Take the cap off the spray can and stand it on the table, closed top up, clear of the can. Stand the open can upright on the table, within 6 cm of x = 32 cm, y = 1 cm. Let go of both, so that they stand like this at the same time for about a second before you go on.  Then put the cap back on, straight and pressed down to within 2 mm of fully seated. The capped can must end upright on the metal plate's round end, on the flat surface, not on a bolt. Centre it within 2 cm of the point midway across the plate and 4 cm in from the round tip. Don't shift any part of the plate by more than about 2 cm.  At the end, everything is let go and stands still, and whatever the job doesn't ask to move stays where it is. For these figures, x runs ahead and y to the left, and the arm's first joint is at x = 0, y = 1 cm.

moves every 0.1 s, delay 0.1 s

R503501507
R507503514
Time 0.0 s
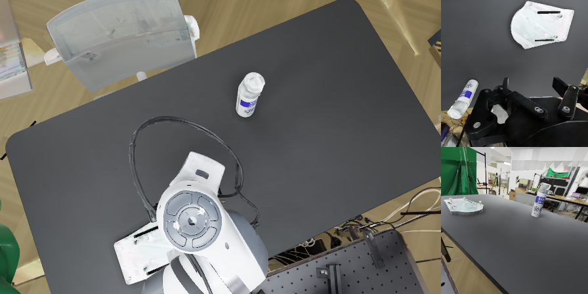C576 R478687267487598515407493465088e558586169

R516506532499500499500
R524509549
R531512568498500497500
R535515580496500496500
R536517587494500495500
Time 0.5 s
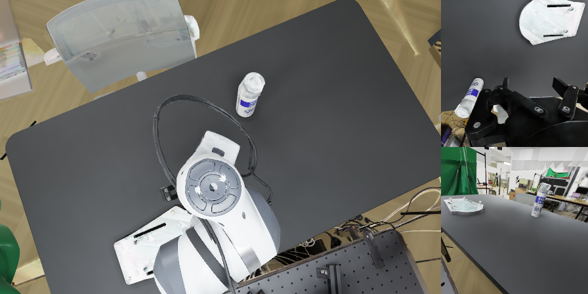C576 R486689279488598514406493466088e556586176

R537519590493499493500
R537520589491499492500
R537519588490499492500
R537518588491499493500
R537517589492499493500
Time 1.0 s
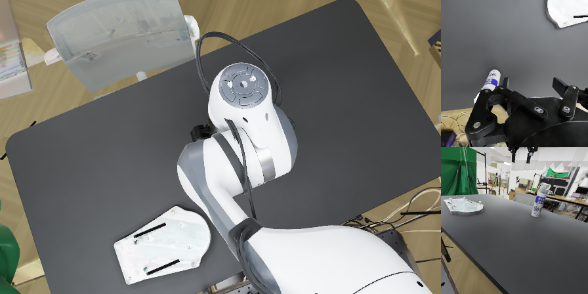C576 R503697312495600506405497468088e549590203

R537516587493499495500
R536516585495499496500
R531514575496499497500
R527512566497498497500
R519508549497498498500
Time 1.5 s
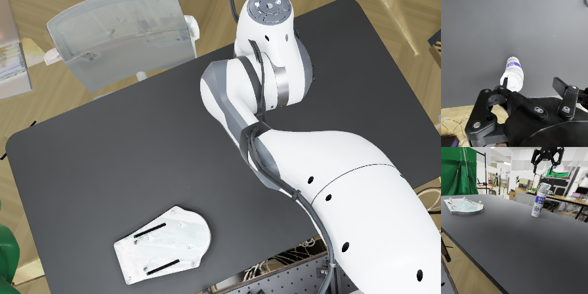C576 R516702337498600502405499469088e546599225

R514504537498498498500
R508500523498498498500
R505497513
R503496506
R503496503
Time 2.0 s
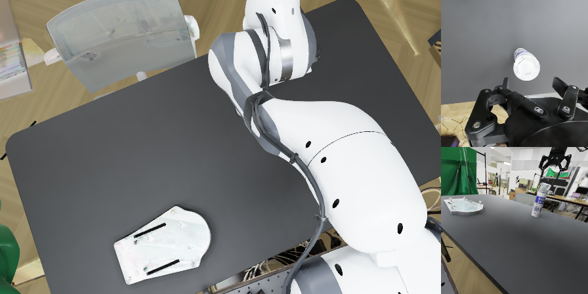C576 R519705348498600501405499469088e546606234

R504496501
R503497501
R502499501
hold
hold
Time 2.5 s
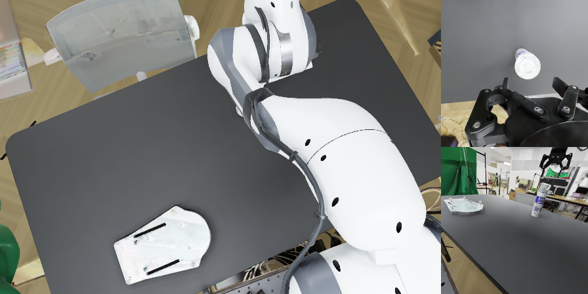C576 R520704349500600500405500468088e546607235

hold
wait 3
R500505495
R500511490
R501525487
R500537485
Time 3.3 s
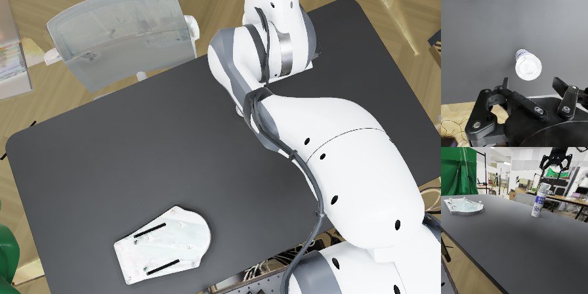C576 R521705348500600499405500467088e546608236

R499539490
R498537494
R498528497
R497520499503500501500
R497511499503500501500
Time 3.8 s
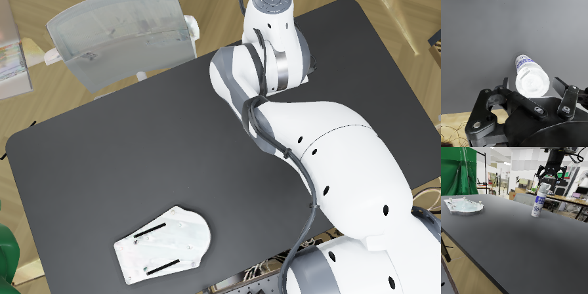C576 R521718345501600497405500468088e545609237

R497505500503500501500
R497502500503500501500
R497502500503500501500
R497502500503500501500
R497502500503500501500
R498501498502500501460
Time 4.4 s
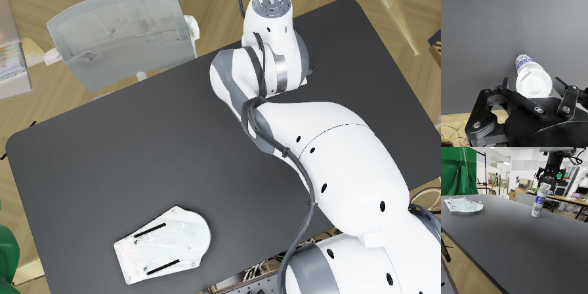C576 R521719345501600498405500467088e545609237

R498500497502500501460
R499498497501500500460
R500497496500501500460
R501496497500501500460
R501497498500501500460
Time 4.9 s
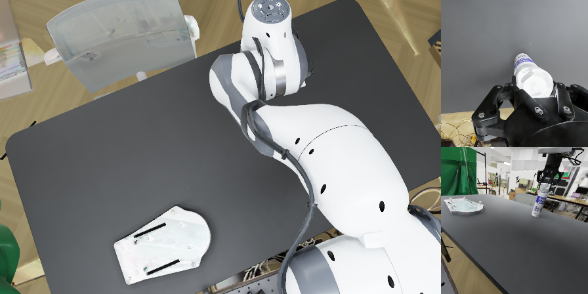C576 R520720345500600500406500467059e545609237

R501498499500501500460
R501500499500501500460
R500492500
R500484501
R502468498
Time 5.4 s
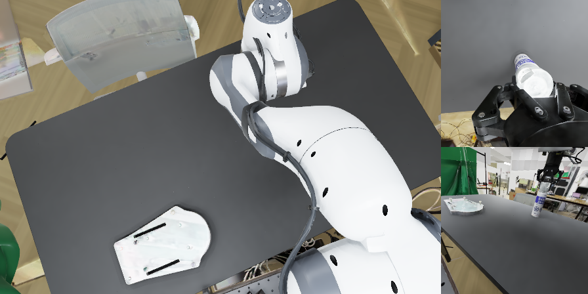C576 R520718345500600501406500467058e546607235

R504455495
R516462478
R528472463
R543491442497500500490
R554503427497500500490
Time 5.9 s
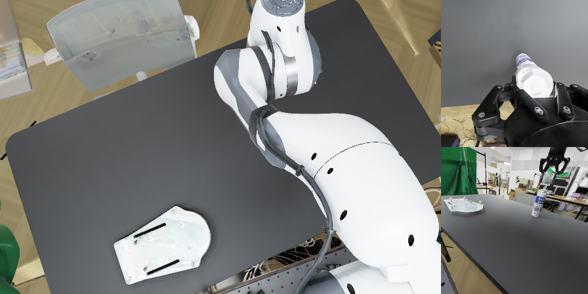C576 R526707339500600501405501468058e548601227

R556521424
R553534424
R540556438
R528572453
R514583473
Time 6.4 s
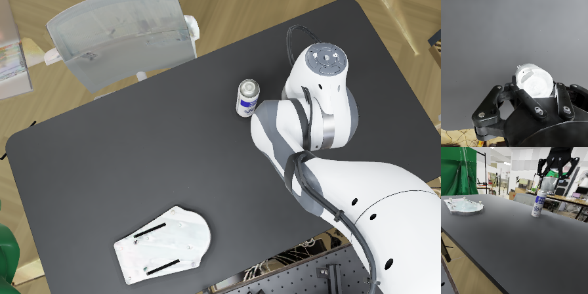C576 R543719316501600499405501469058e553593216

R505588489
R500582502
R499575509
R498558512
R497543514
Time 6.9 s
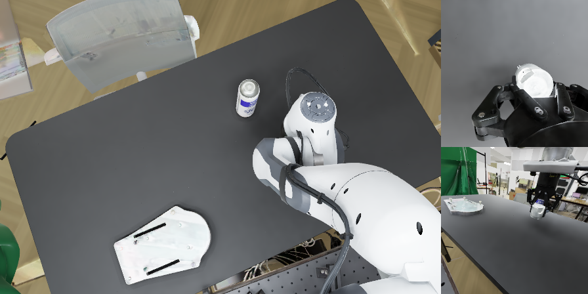C576 R547749307501600500405501468058e553599226

R497525515
R496513516
R497506516
R497504515
R497504513
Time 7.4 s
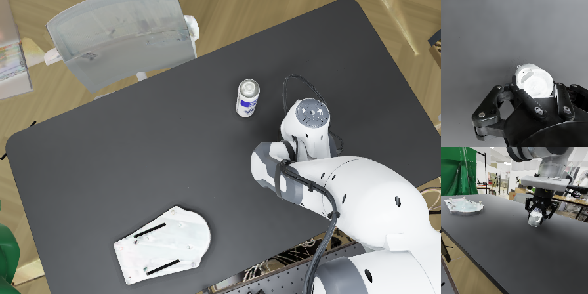C576 R546755308501600500405501468058e552603232

R497505512
R498505510
R499505507
R500504504
hold
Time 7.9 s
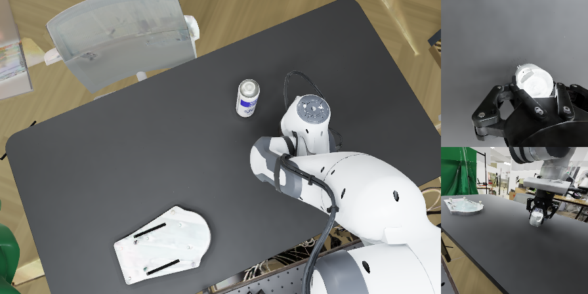C576 R546756311500600501405500468058e552605234

hold
R499498498
R499497497
R500497497
R500497497
R500497497
R500497497
R500497497
R500497498
R500497498
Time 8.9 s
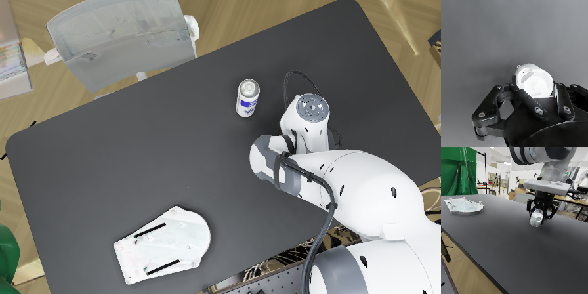C576 R546756312499600500405500468058e552606234

R500498498
R501498498
R501499498
hold
hold
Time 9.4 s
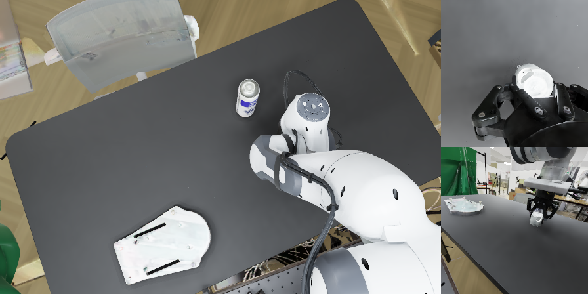C576 R546756311499600500405499468058e552605234

hold
hold
hold
R500505501
R500510501
R500513501
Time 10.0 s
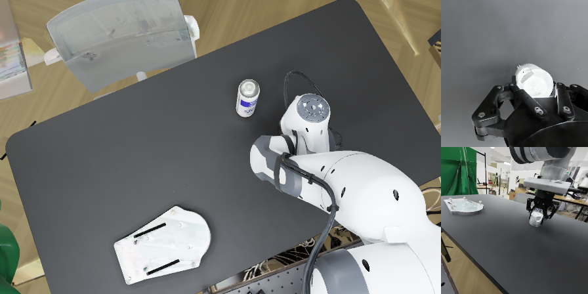C576 R546756311499600500405499468058e552605234

R500515502
R500514504
R500513506
R500511507
R499510508
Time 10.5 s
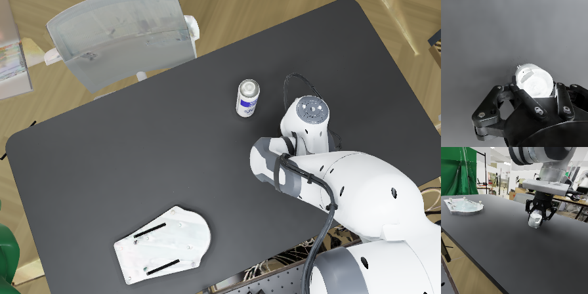C576 R546757309500600498405499468058e552606234

R499509508502500500530
R499509508502500500530
R499508508502500500530
R499507507501500500523
R499504506501500500514
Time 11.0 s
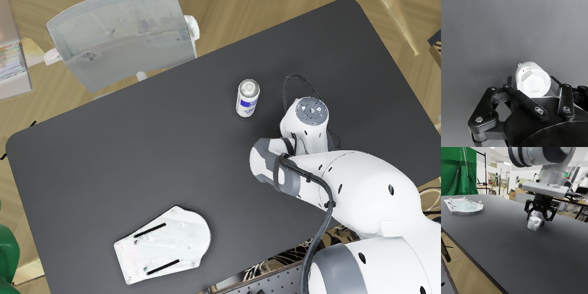C576 R546759310500600499405500468078e552606235

R499501504500500500505
R499499502
hold
R500490498
R500482498
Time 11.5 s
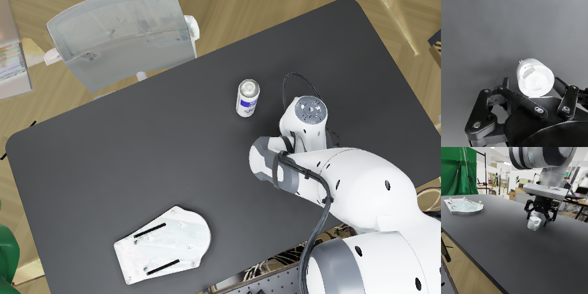C576 R546760312500600500405500468088e552607236

R500461497
R500441495
R500418493
R501402490
R496397496
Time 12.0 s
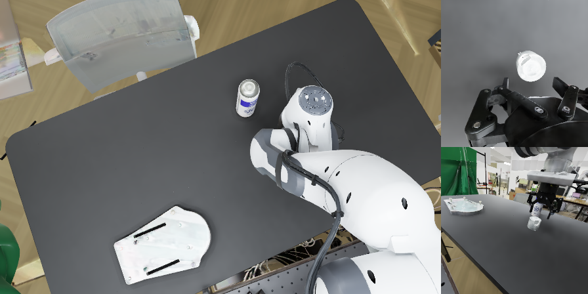C576 R545746315499600501405499468088e552602230

R490399502
R476418520
R465438537498500497500
R456463550498500497500
R453482559497500496500
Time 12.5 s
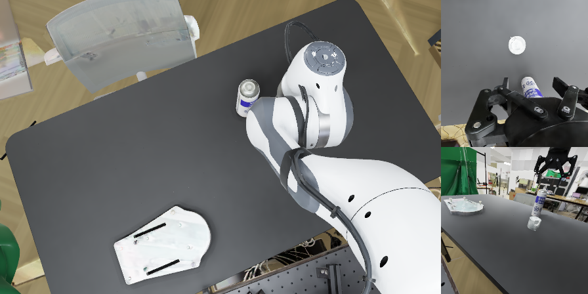C576 R536714323497600503405498468088e552594217

R459496558497500496500
R465503555496500496500
R477504544496501496500
R486502534497501496500
R496500521497501496500
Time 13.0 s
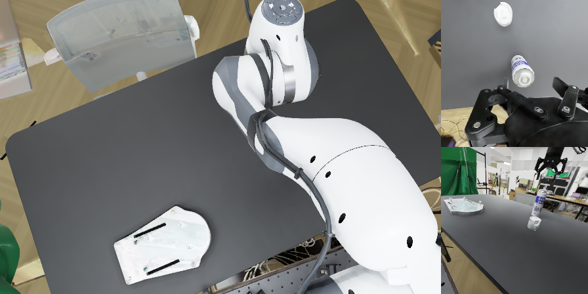C576 R519710341496600502406497467088e547602229

R502499510498501496500
R506498503498501496500
R507497499498500496500
R507497497498500496500
R507498497498500496500
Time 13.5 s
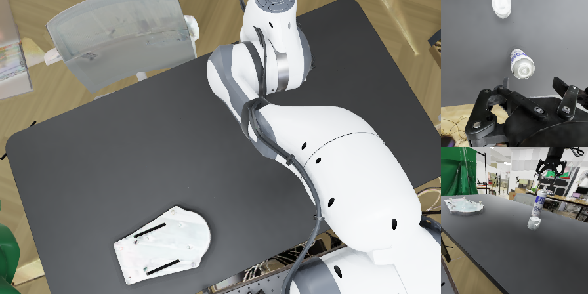C576 R518710346497600502406498467088e546606234

R506498498498500497500
R504499498
hold
hold
hold
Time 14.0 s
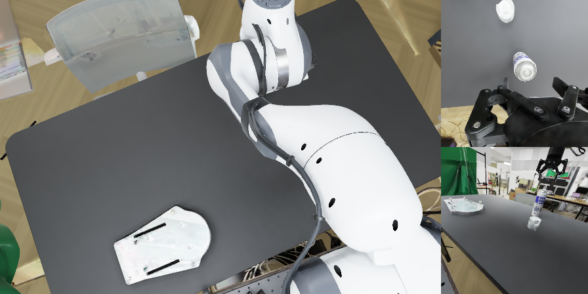C576 R519710345500600500405500467088e545607234

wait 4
R500509500
R500518500
R499536500
R499551501
R499553503
R499550503
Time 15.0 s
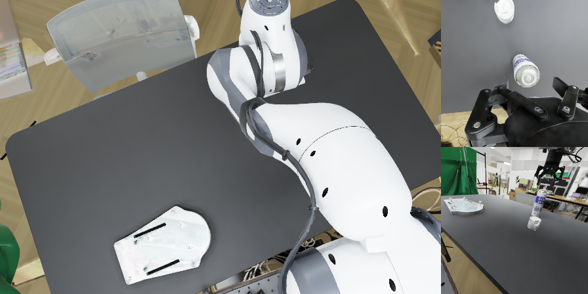C576 R519721344500600497405499467088e545610237

R499535502
R500523502503500500500
R500511502503500500500
R500504501504500500500
R500500502504500500500
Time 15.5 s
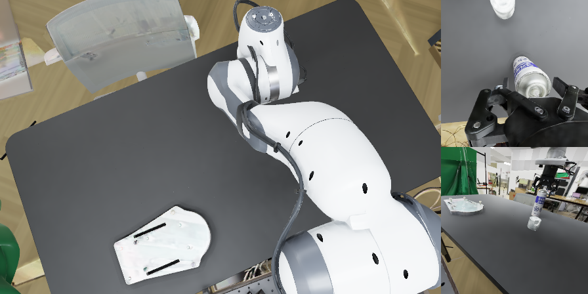C576 R519731345500600497405499467088e544614241

R500500501503500500500
R500500500503501500500
R500500500503501501500
R500500499503500500460
R500500497502500500460
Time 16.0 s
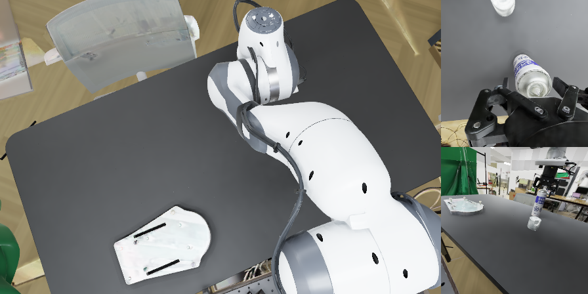C576 R519731346500600499405500468087e544614241

R501498496501500500460
R501496497500500500460
R501496497500500500460
R500497499500500500460
R500497500500500500460
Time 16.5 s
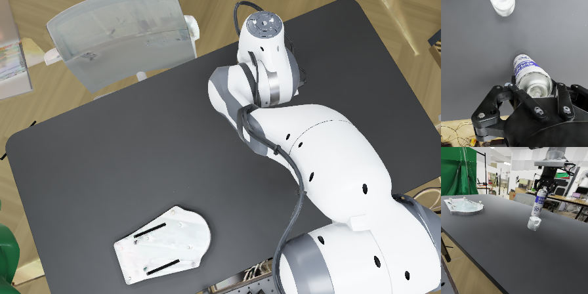C576 R519732344500600500405500468060e544613241

R500497501500500500460
R500489501
R500481500
R503476484
R505473468
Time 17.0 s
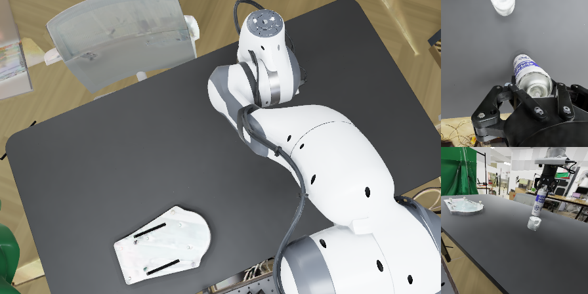C576 R519729345500600501405500468060e544611239

R510480440
R513487419
R515493404
R515495397
R516495393
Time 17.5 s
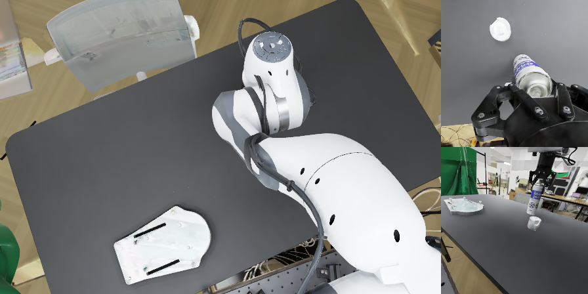C576 R522724321501600499405500467060e548598222

R515494393
R515493394
R514492396
R513491401
R512490405503501502490
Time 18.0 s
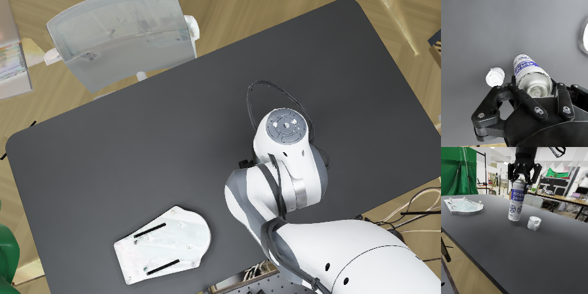C576 R528725283502600497406501467060e553588196

R510492418503501502490
R507494431503501503490
R503500456503501503490
R500505477503501503490
R496503493503501502490
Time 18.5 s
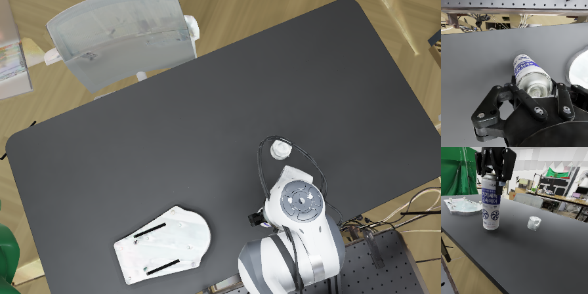C576 R532727257502600498406501467060e559586174

R494501502
R492497507
R492495509
R492495509
R492495509
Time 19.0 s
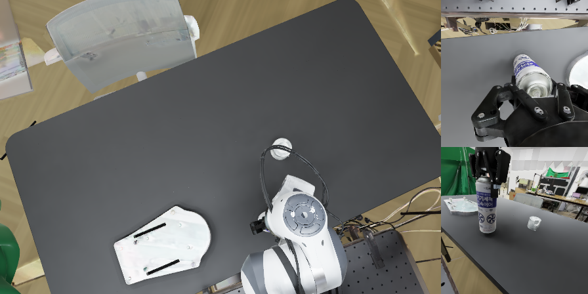C576 R533728255501600499406501467060e559586172

R493495508
R495496507
R498497505
R500499503
hold
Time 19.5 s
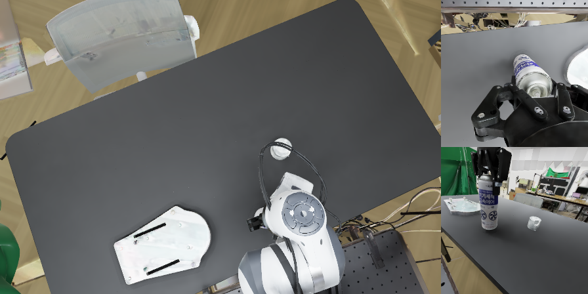C576 R531727258500600501405500468060e559586172

R502502499
R502502499
R502502499
R502501500
hold
hold
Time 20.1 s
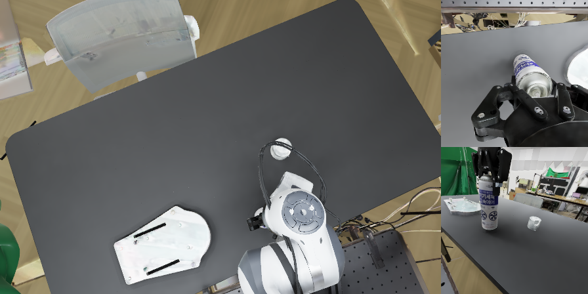C576 R531727258500600501405500468060e559586172

hold
hold
hold
hold
R500505499
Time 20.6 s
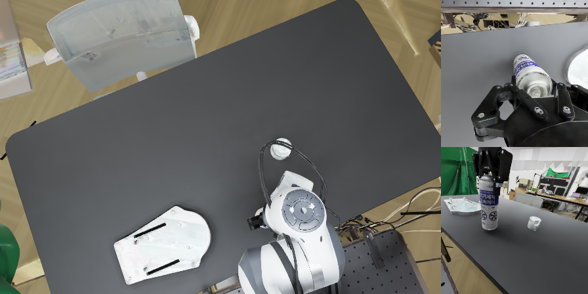C576 R531727258500600500405500468060e559586173

R500510499
R500512499
R499514501
R499510503
R499507504
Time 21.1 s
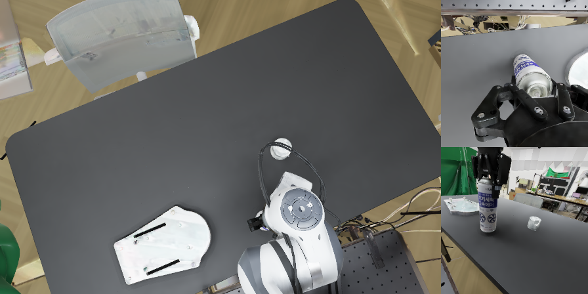C576 R531729257501600498405500468060e558586175

R498505504
R498503505503500501490
R498502505503500501528
R499502503502500501528
R500502500501500501528
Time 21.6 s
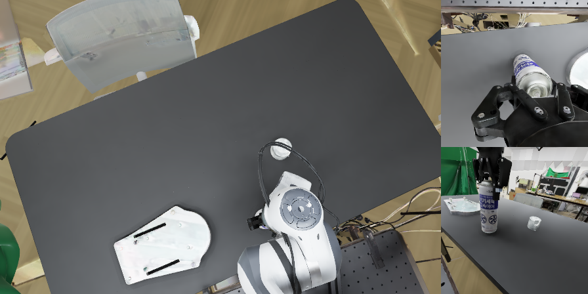C576 R531730258500600500405500467067e557586177

R500502499501500500521
R501502497500500500512
R501502497
R501502496
R500501498
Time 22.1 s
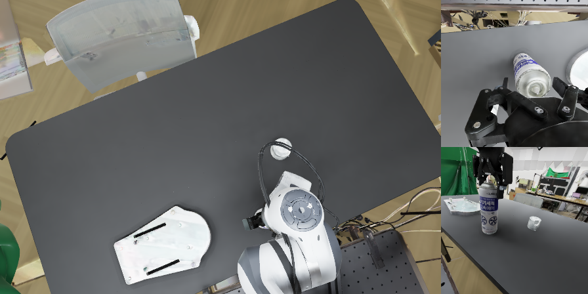C576 R531731258500600500405500467088e557586177

R500493499
R500485499
R500467500
R500449499
R502441505
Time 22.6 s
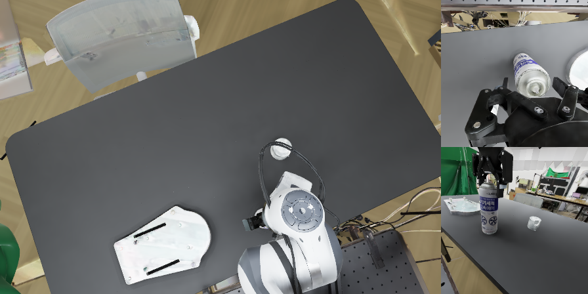C576 R531728258500600500405500467088e558586175

R505440512
R512457530
R519474547
R525490565
R529500578496500497500
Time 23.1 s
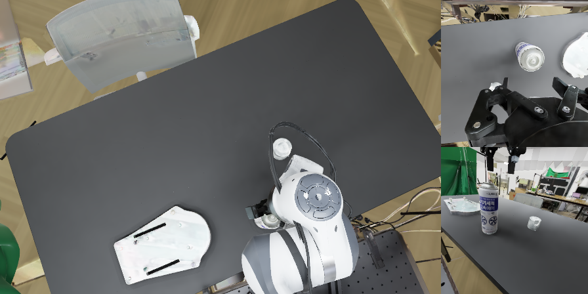C576 R533712269497600504405499468088e560587170

R529508587495500497500
R529513593495499497500
R526529589496499496500
R524543584496499496500
R518561564497499497500
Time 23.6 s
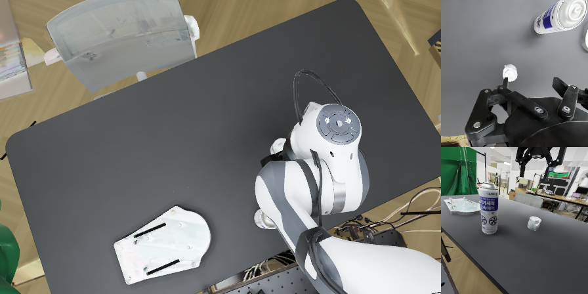C576 R542716298498600502405498469088e556588196

R513573548497499497500
R507572530
R503564518
R501546513
R500531510
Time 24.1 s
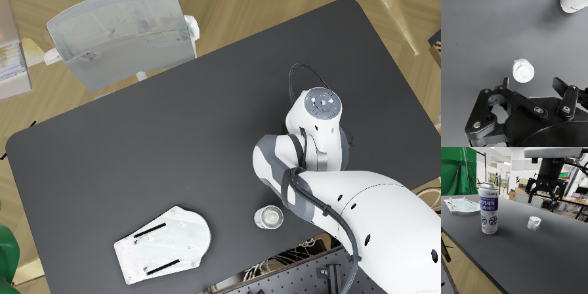C576 R546739307500600500405500468088e553595220

R500515509
R499505508
R499499507
R499497506
R499497505
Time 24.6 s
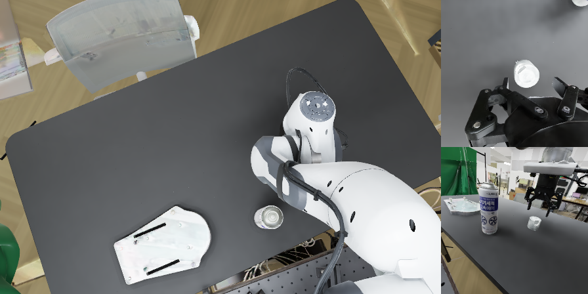C576 R546745309500600500405500468088e552599226

R499498504
hold
hold
hold
R500501498
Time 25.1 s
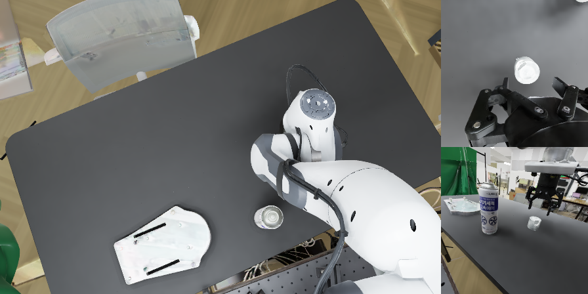C576 R545745310500600501405500468088e552599226

hold
hold
hold
hold
hold
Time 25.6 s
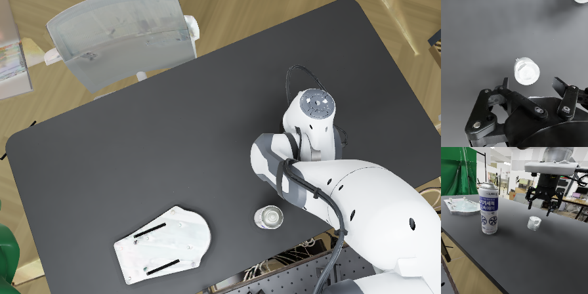C576 R545745310500600500405500468088e552599226

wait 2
R500506500
R501513500
R501526499
R501538500
R500540503
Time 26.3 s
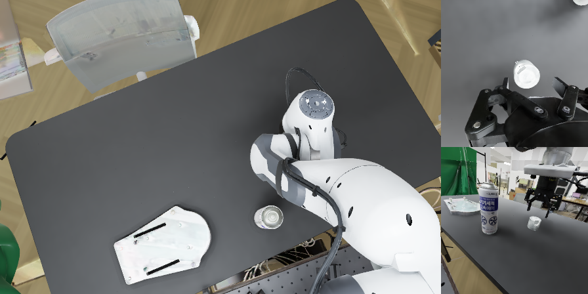C576 R546749308500600498405499468088e551601229

R500537505
R500528507503500500500
R500520508504500500500
R500512508504500500500
R500506507504500500500
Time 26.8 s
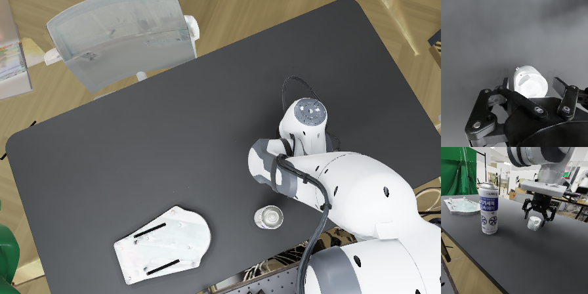C576 R546760308500600497405499468088e551606235

R500503506503500500500
R500501506503500500500
R500501505503500500500
R500502505503500500500
R500502503503500500460
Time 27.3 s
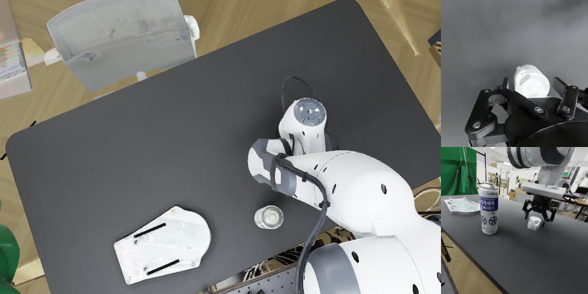C576 R546760309500600498405500468088e550607236

R500502502502500500460
R500501500501500500460
R500500498500500500460
R500499498500500500460
R500499498500500500460
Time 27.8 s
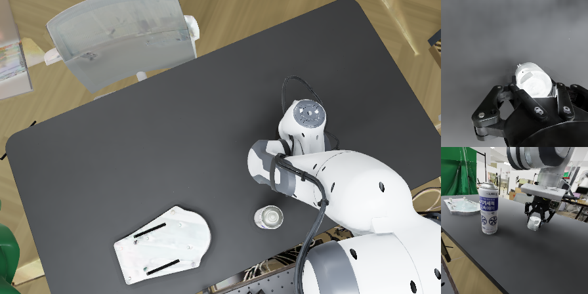C576 R546760310500600500405500468058e550607236

R500499498500500500460
R500499498500500500460
R500491498
R500483498
R500461498
R501440497
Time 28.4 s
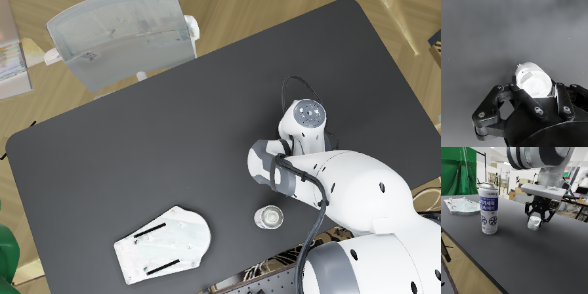C576 R545760310500600501405500468058e551606235

R501416495
R502400492
R500394481
R497395471
R487414449498500498490
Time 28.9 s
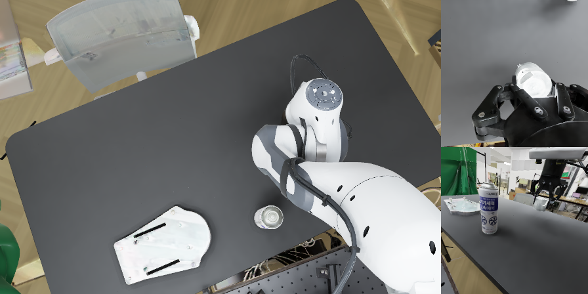C576 R544732312498600502405498468058e553595218

R478432431498501497490
R470457417498501497490
R466473410498501497490
R471484416499501496490
R477488425499501496490
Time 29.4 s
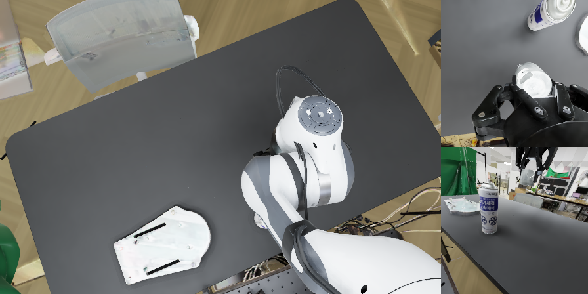C576 R530712288497600501406497466058e556586190

R486489443499502497490
R493490458500502497490
R499490474500502498490
R501492484499502498490
R502492490499502498490
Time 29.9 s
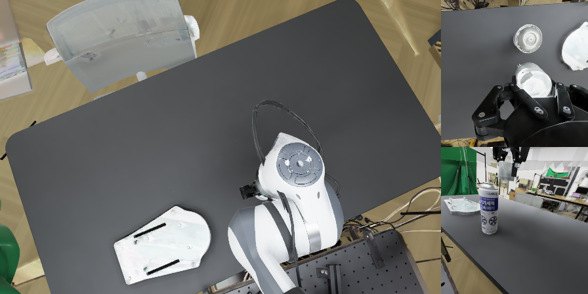C576 R526711274498600501406499466058e558586176

R501493493499502498490
R501493494498502498490
R501493494498502498490
R501493496
R501494499
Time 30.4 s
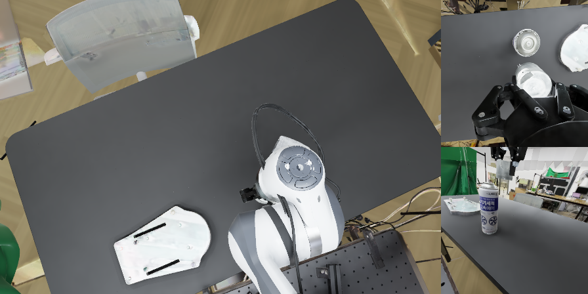C576 R525711272499600500405499467058e558586174

R502496501
R502498502
R501500502
R501501502
R500501502
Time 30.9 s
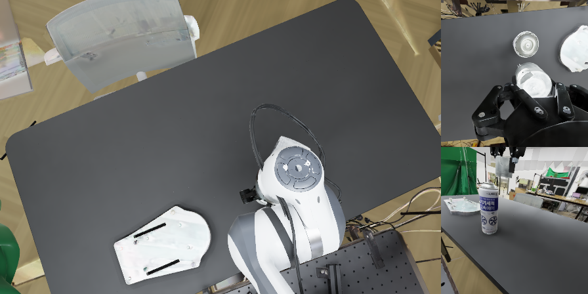C576 R526709272500600500405500468058e559586173

R500502502
R499502501
R499502501
R499502501
R500502501
R500502501
hold
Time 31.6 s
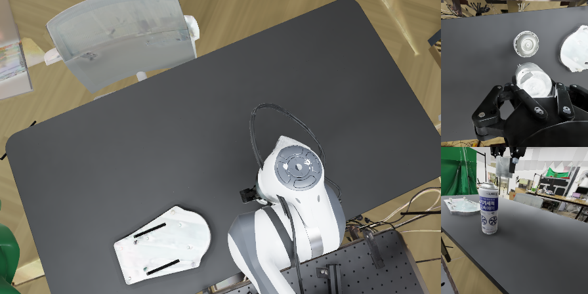C576 R526709272500600500405500468058e559586174

hold
hold
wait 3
R501500497498500499490
R502500494495500498490
R505502486491500497490
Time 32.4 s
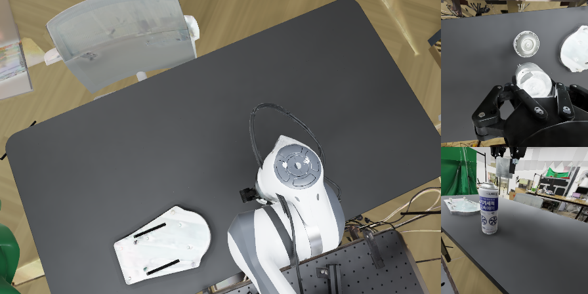C576 R526710272501600498405500468058e558586175

R507504480488500496490
R508508477487500495490
R509511477487500495490
R508514480490500496490
R506515483493500498490
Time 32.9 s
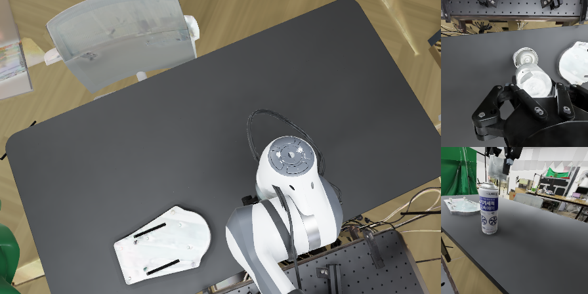C576 R529713264506599484405500467058e558586177

R505514487496501499490
R505513488
R504511490
R503510491
R502509493
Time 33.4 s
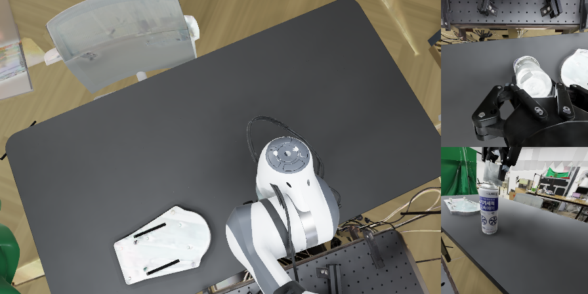C576 R530716261507598480405500468058e557586179

R502509494
R502508494
R502508495
R502507494
R502505494
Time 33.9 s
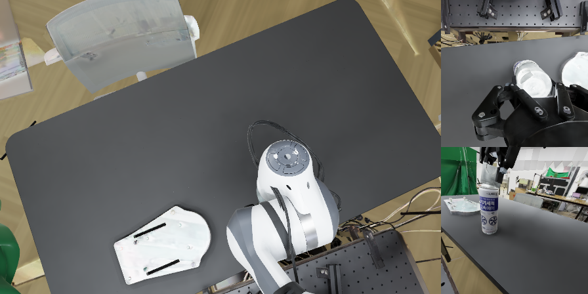C576 R531718259507597478405500468058e557586179

R501505495506500502490
R501504496510500503490
R501503496513500504490
R501501495515500505490
R501501494517500506490
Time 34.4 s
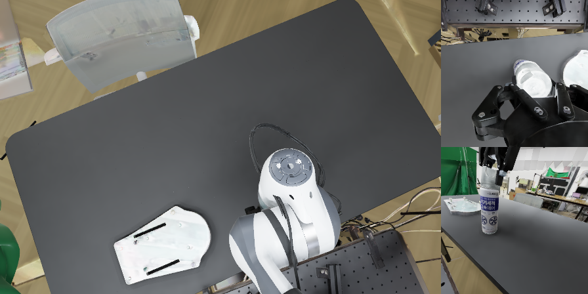C576 R531719259506598484405500468058e558586177

R501502494517500506490
R501506493513500505490
R501509493509500504490
R500509494505500503490
R500508495503501502490
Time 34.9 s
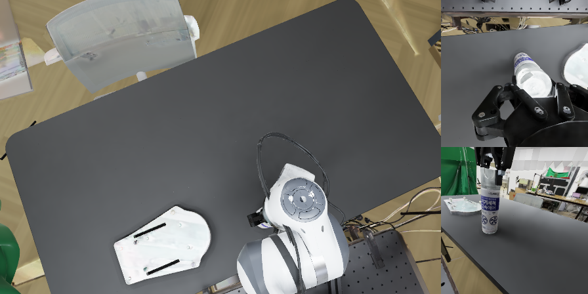C576 R531720259502600498406501467058e560587168

R500507495503501502490
R499505497503501502490
R499504497502501502490
R499504497502501502490
R499504497
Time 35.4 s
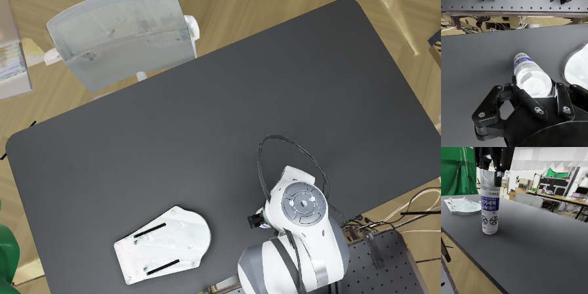C576 R531721259501600499405501467058e561587168

R500504497
R499504497
R499504497
R499504497
R499504497
R499504497
R499498497
R499493497
R499481497
R499469497
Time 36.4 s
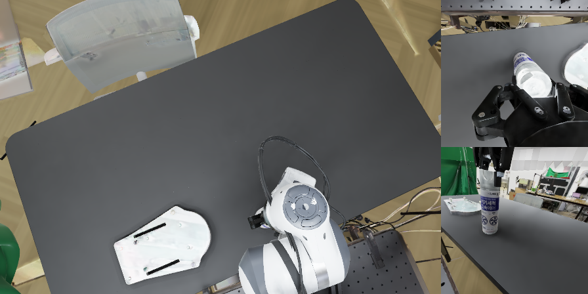C576 R531720258501600500405501467058e561587166

R499463497
R499459498
R499467498
R499477498
R499485498
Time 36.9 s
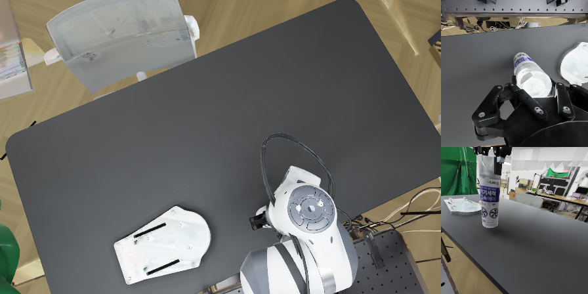C576 R531712258501600501405501467058e563589159

R499489498
R499490498
R499490498
R499491499
R499493500
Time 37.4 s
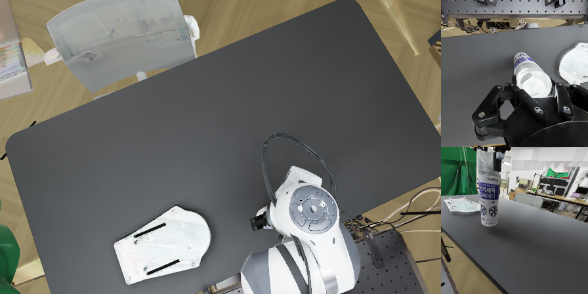C576 R531711258501600500405501468058e564589158

R499496500
hold
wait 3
R493498499
R484496497
R463490494
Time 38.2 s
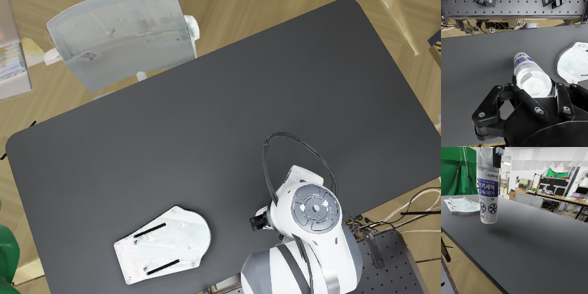C576 R530709258500600500405500468058e564590156

R445485490
R425484487
R413486485
R409493484
R408500485
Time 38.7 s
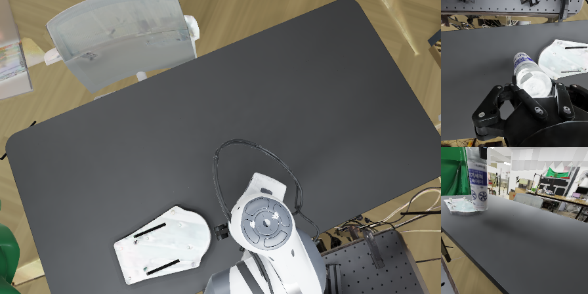C576 R505702252499600502406499466058e563589159

R421514489498502499490
R432526493498502499490
R452532499
R466533502
R479525505
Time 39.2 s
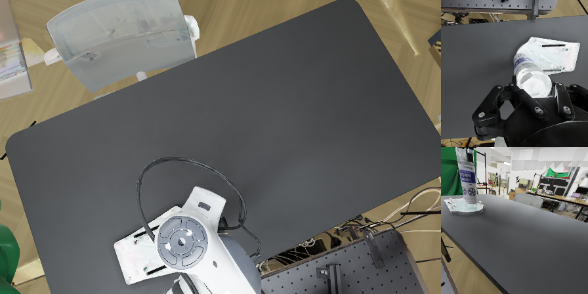C576 R483707247500600500406500466058e556587168

R486516506
R490509506
R493506505
R494505505
R495505505
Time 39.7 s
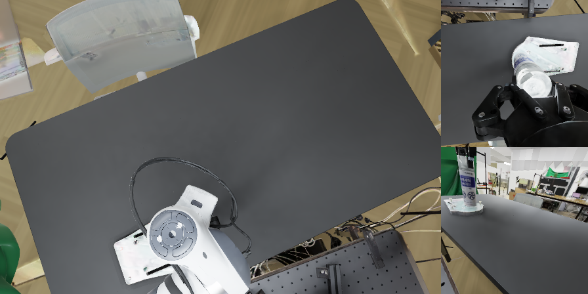C576 R481709248500600498406499467058e553586174

R496506504
R498505503
R500504502
R501502501
hold
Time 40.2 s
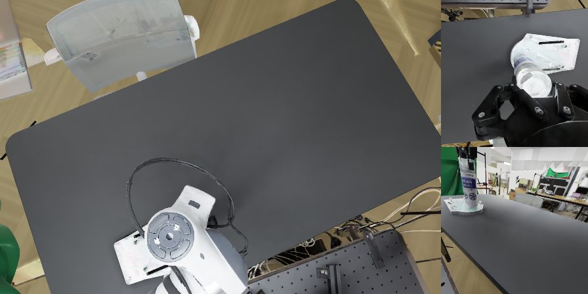C576 R479711249500600500405500468058e552586175

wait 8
R501504500
R501509500
R501512500
R501515499
R501513499
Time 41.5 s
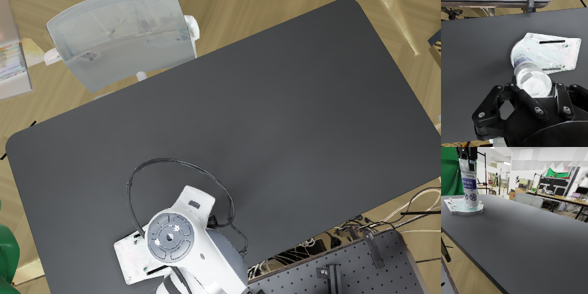C576 R479712249500600501405500468058e552586176

R501510499
R501507499
R501505500
R501504500500500500530
R501503500500500500530
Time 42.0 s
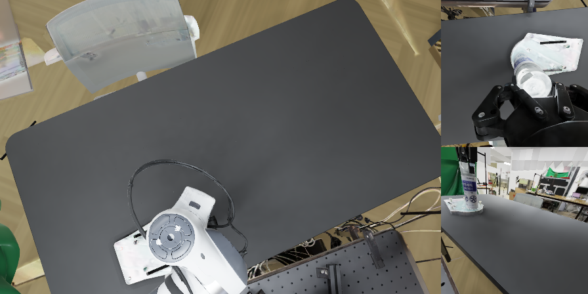C576 R480715249500600500405500468058e551586177

R500502500500500500530
R501501499499500500523
R501502499499500499514
R501502499499500499505
R501501499
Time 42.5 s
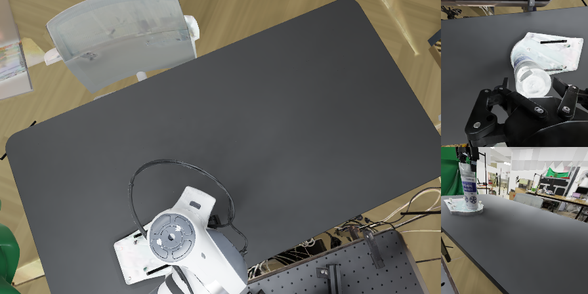C576 R480715249500600501405500468088e551586177

hold
R500494499
R500487499
R500472499
R501457499
R502448498
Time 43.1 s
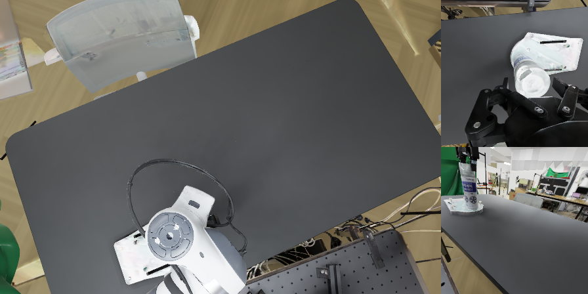C576 R479712249500600500405500468088e551586176

R503445498
R503454496
R503463495
R503477494
R502486494
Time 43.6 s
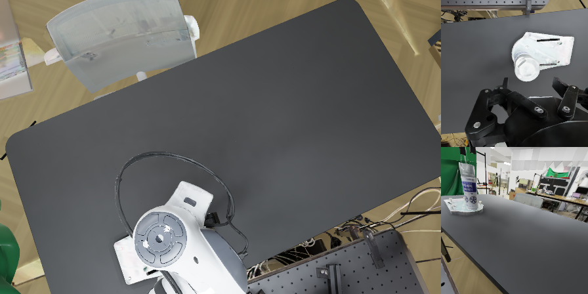C576 R479698250501600502405502468088e555587169

R502491494
R501493494
R501493494
R501493494
R500493495
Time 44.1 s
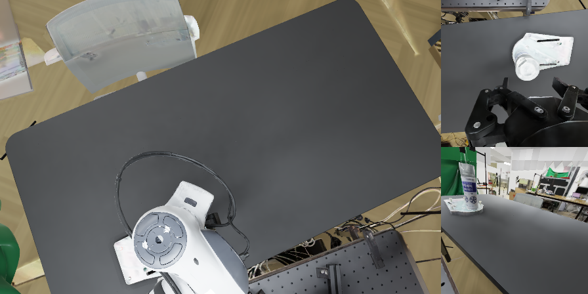C576 R480697250502600501405502469088e556587168

R499494495
R498496496
R498499497
hold
hold
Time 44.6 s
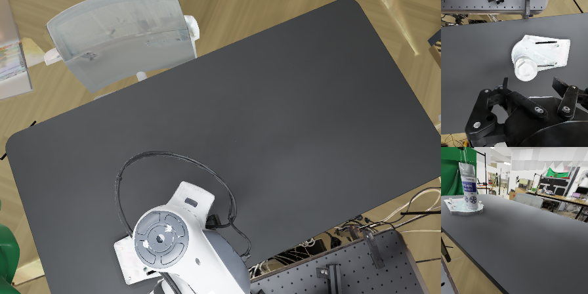C576 R480695249500600500405500468088e557587167

hold
hold
hold
hold
hold
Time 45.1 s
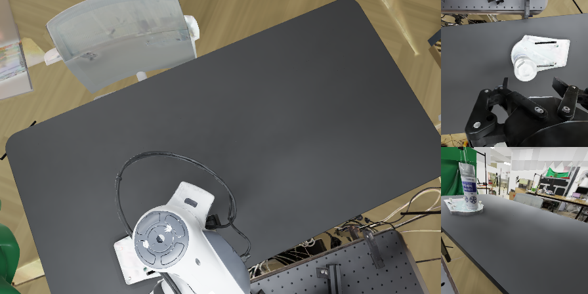C576 R480695248500600500405500468088e557587167

hold
hold
hold
hold
hold
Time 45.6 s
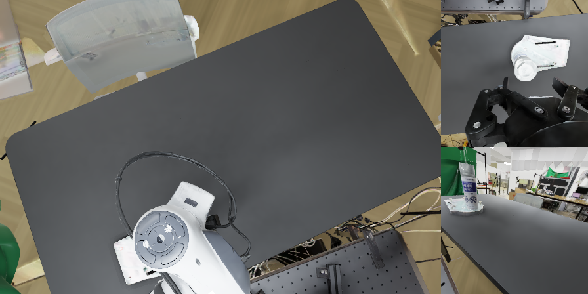C576 R480695248500600500405500468088e557587167

hold
hold
hold
hold
hold
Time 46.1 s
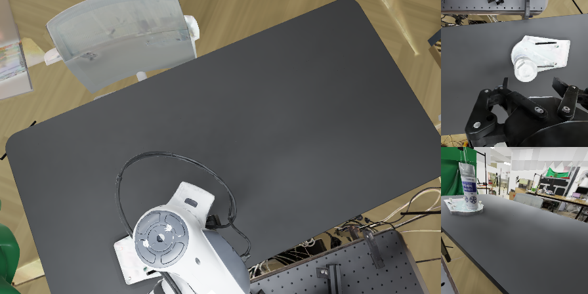C576 R480696248501600500405500468088e557587167

done
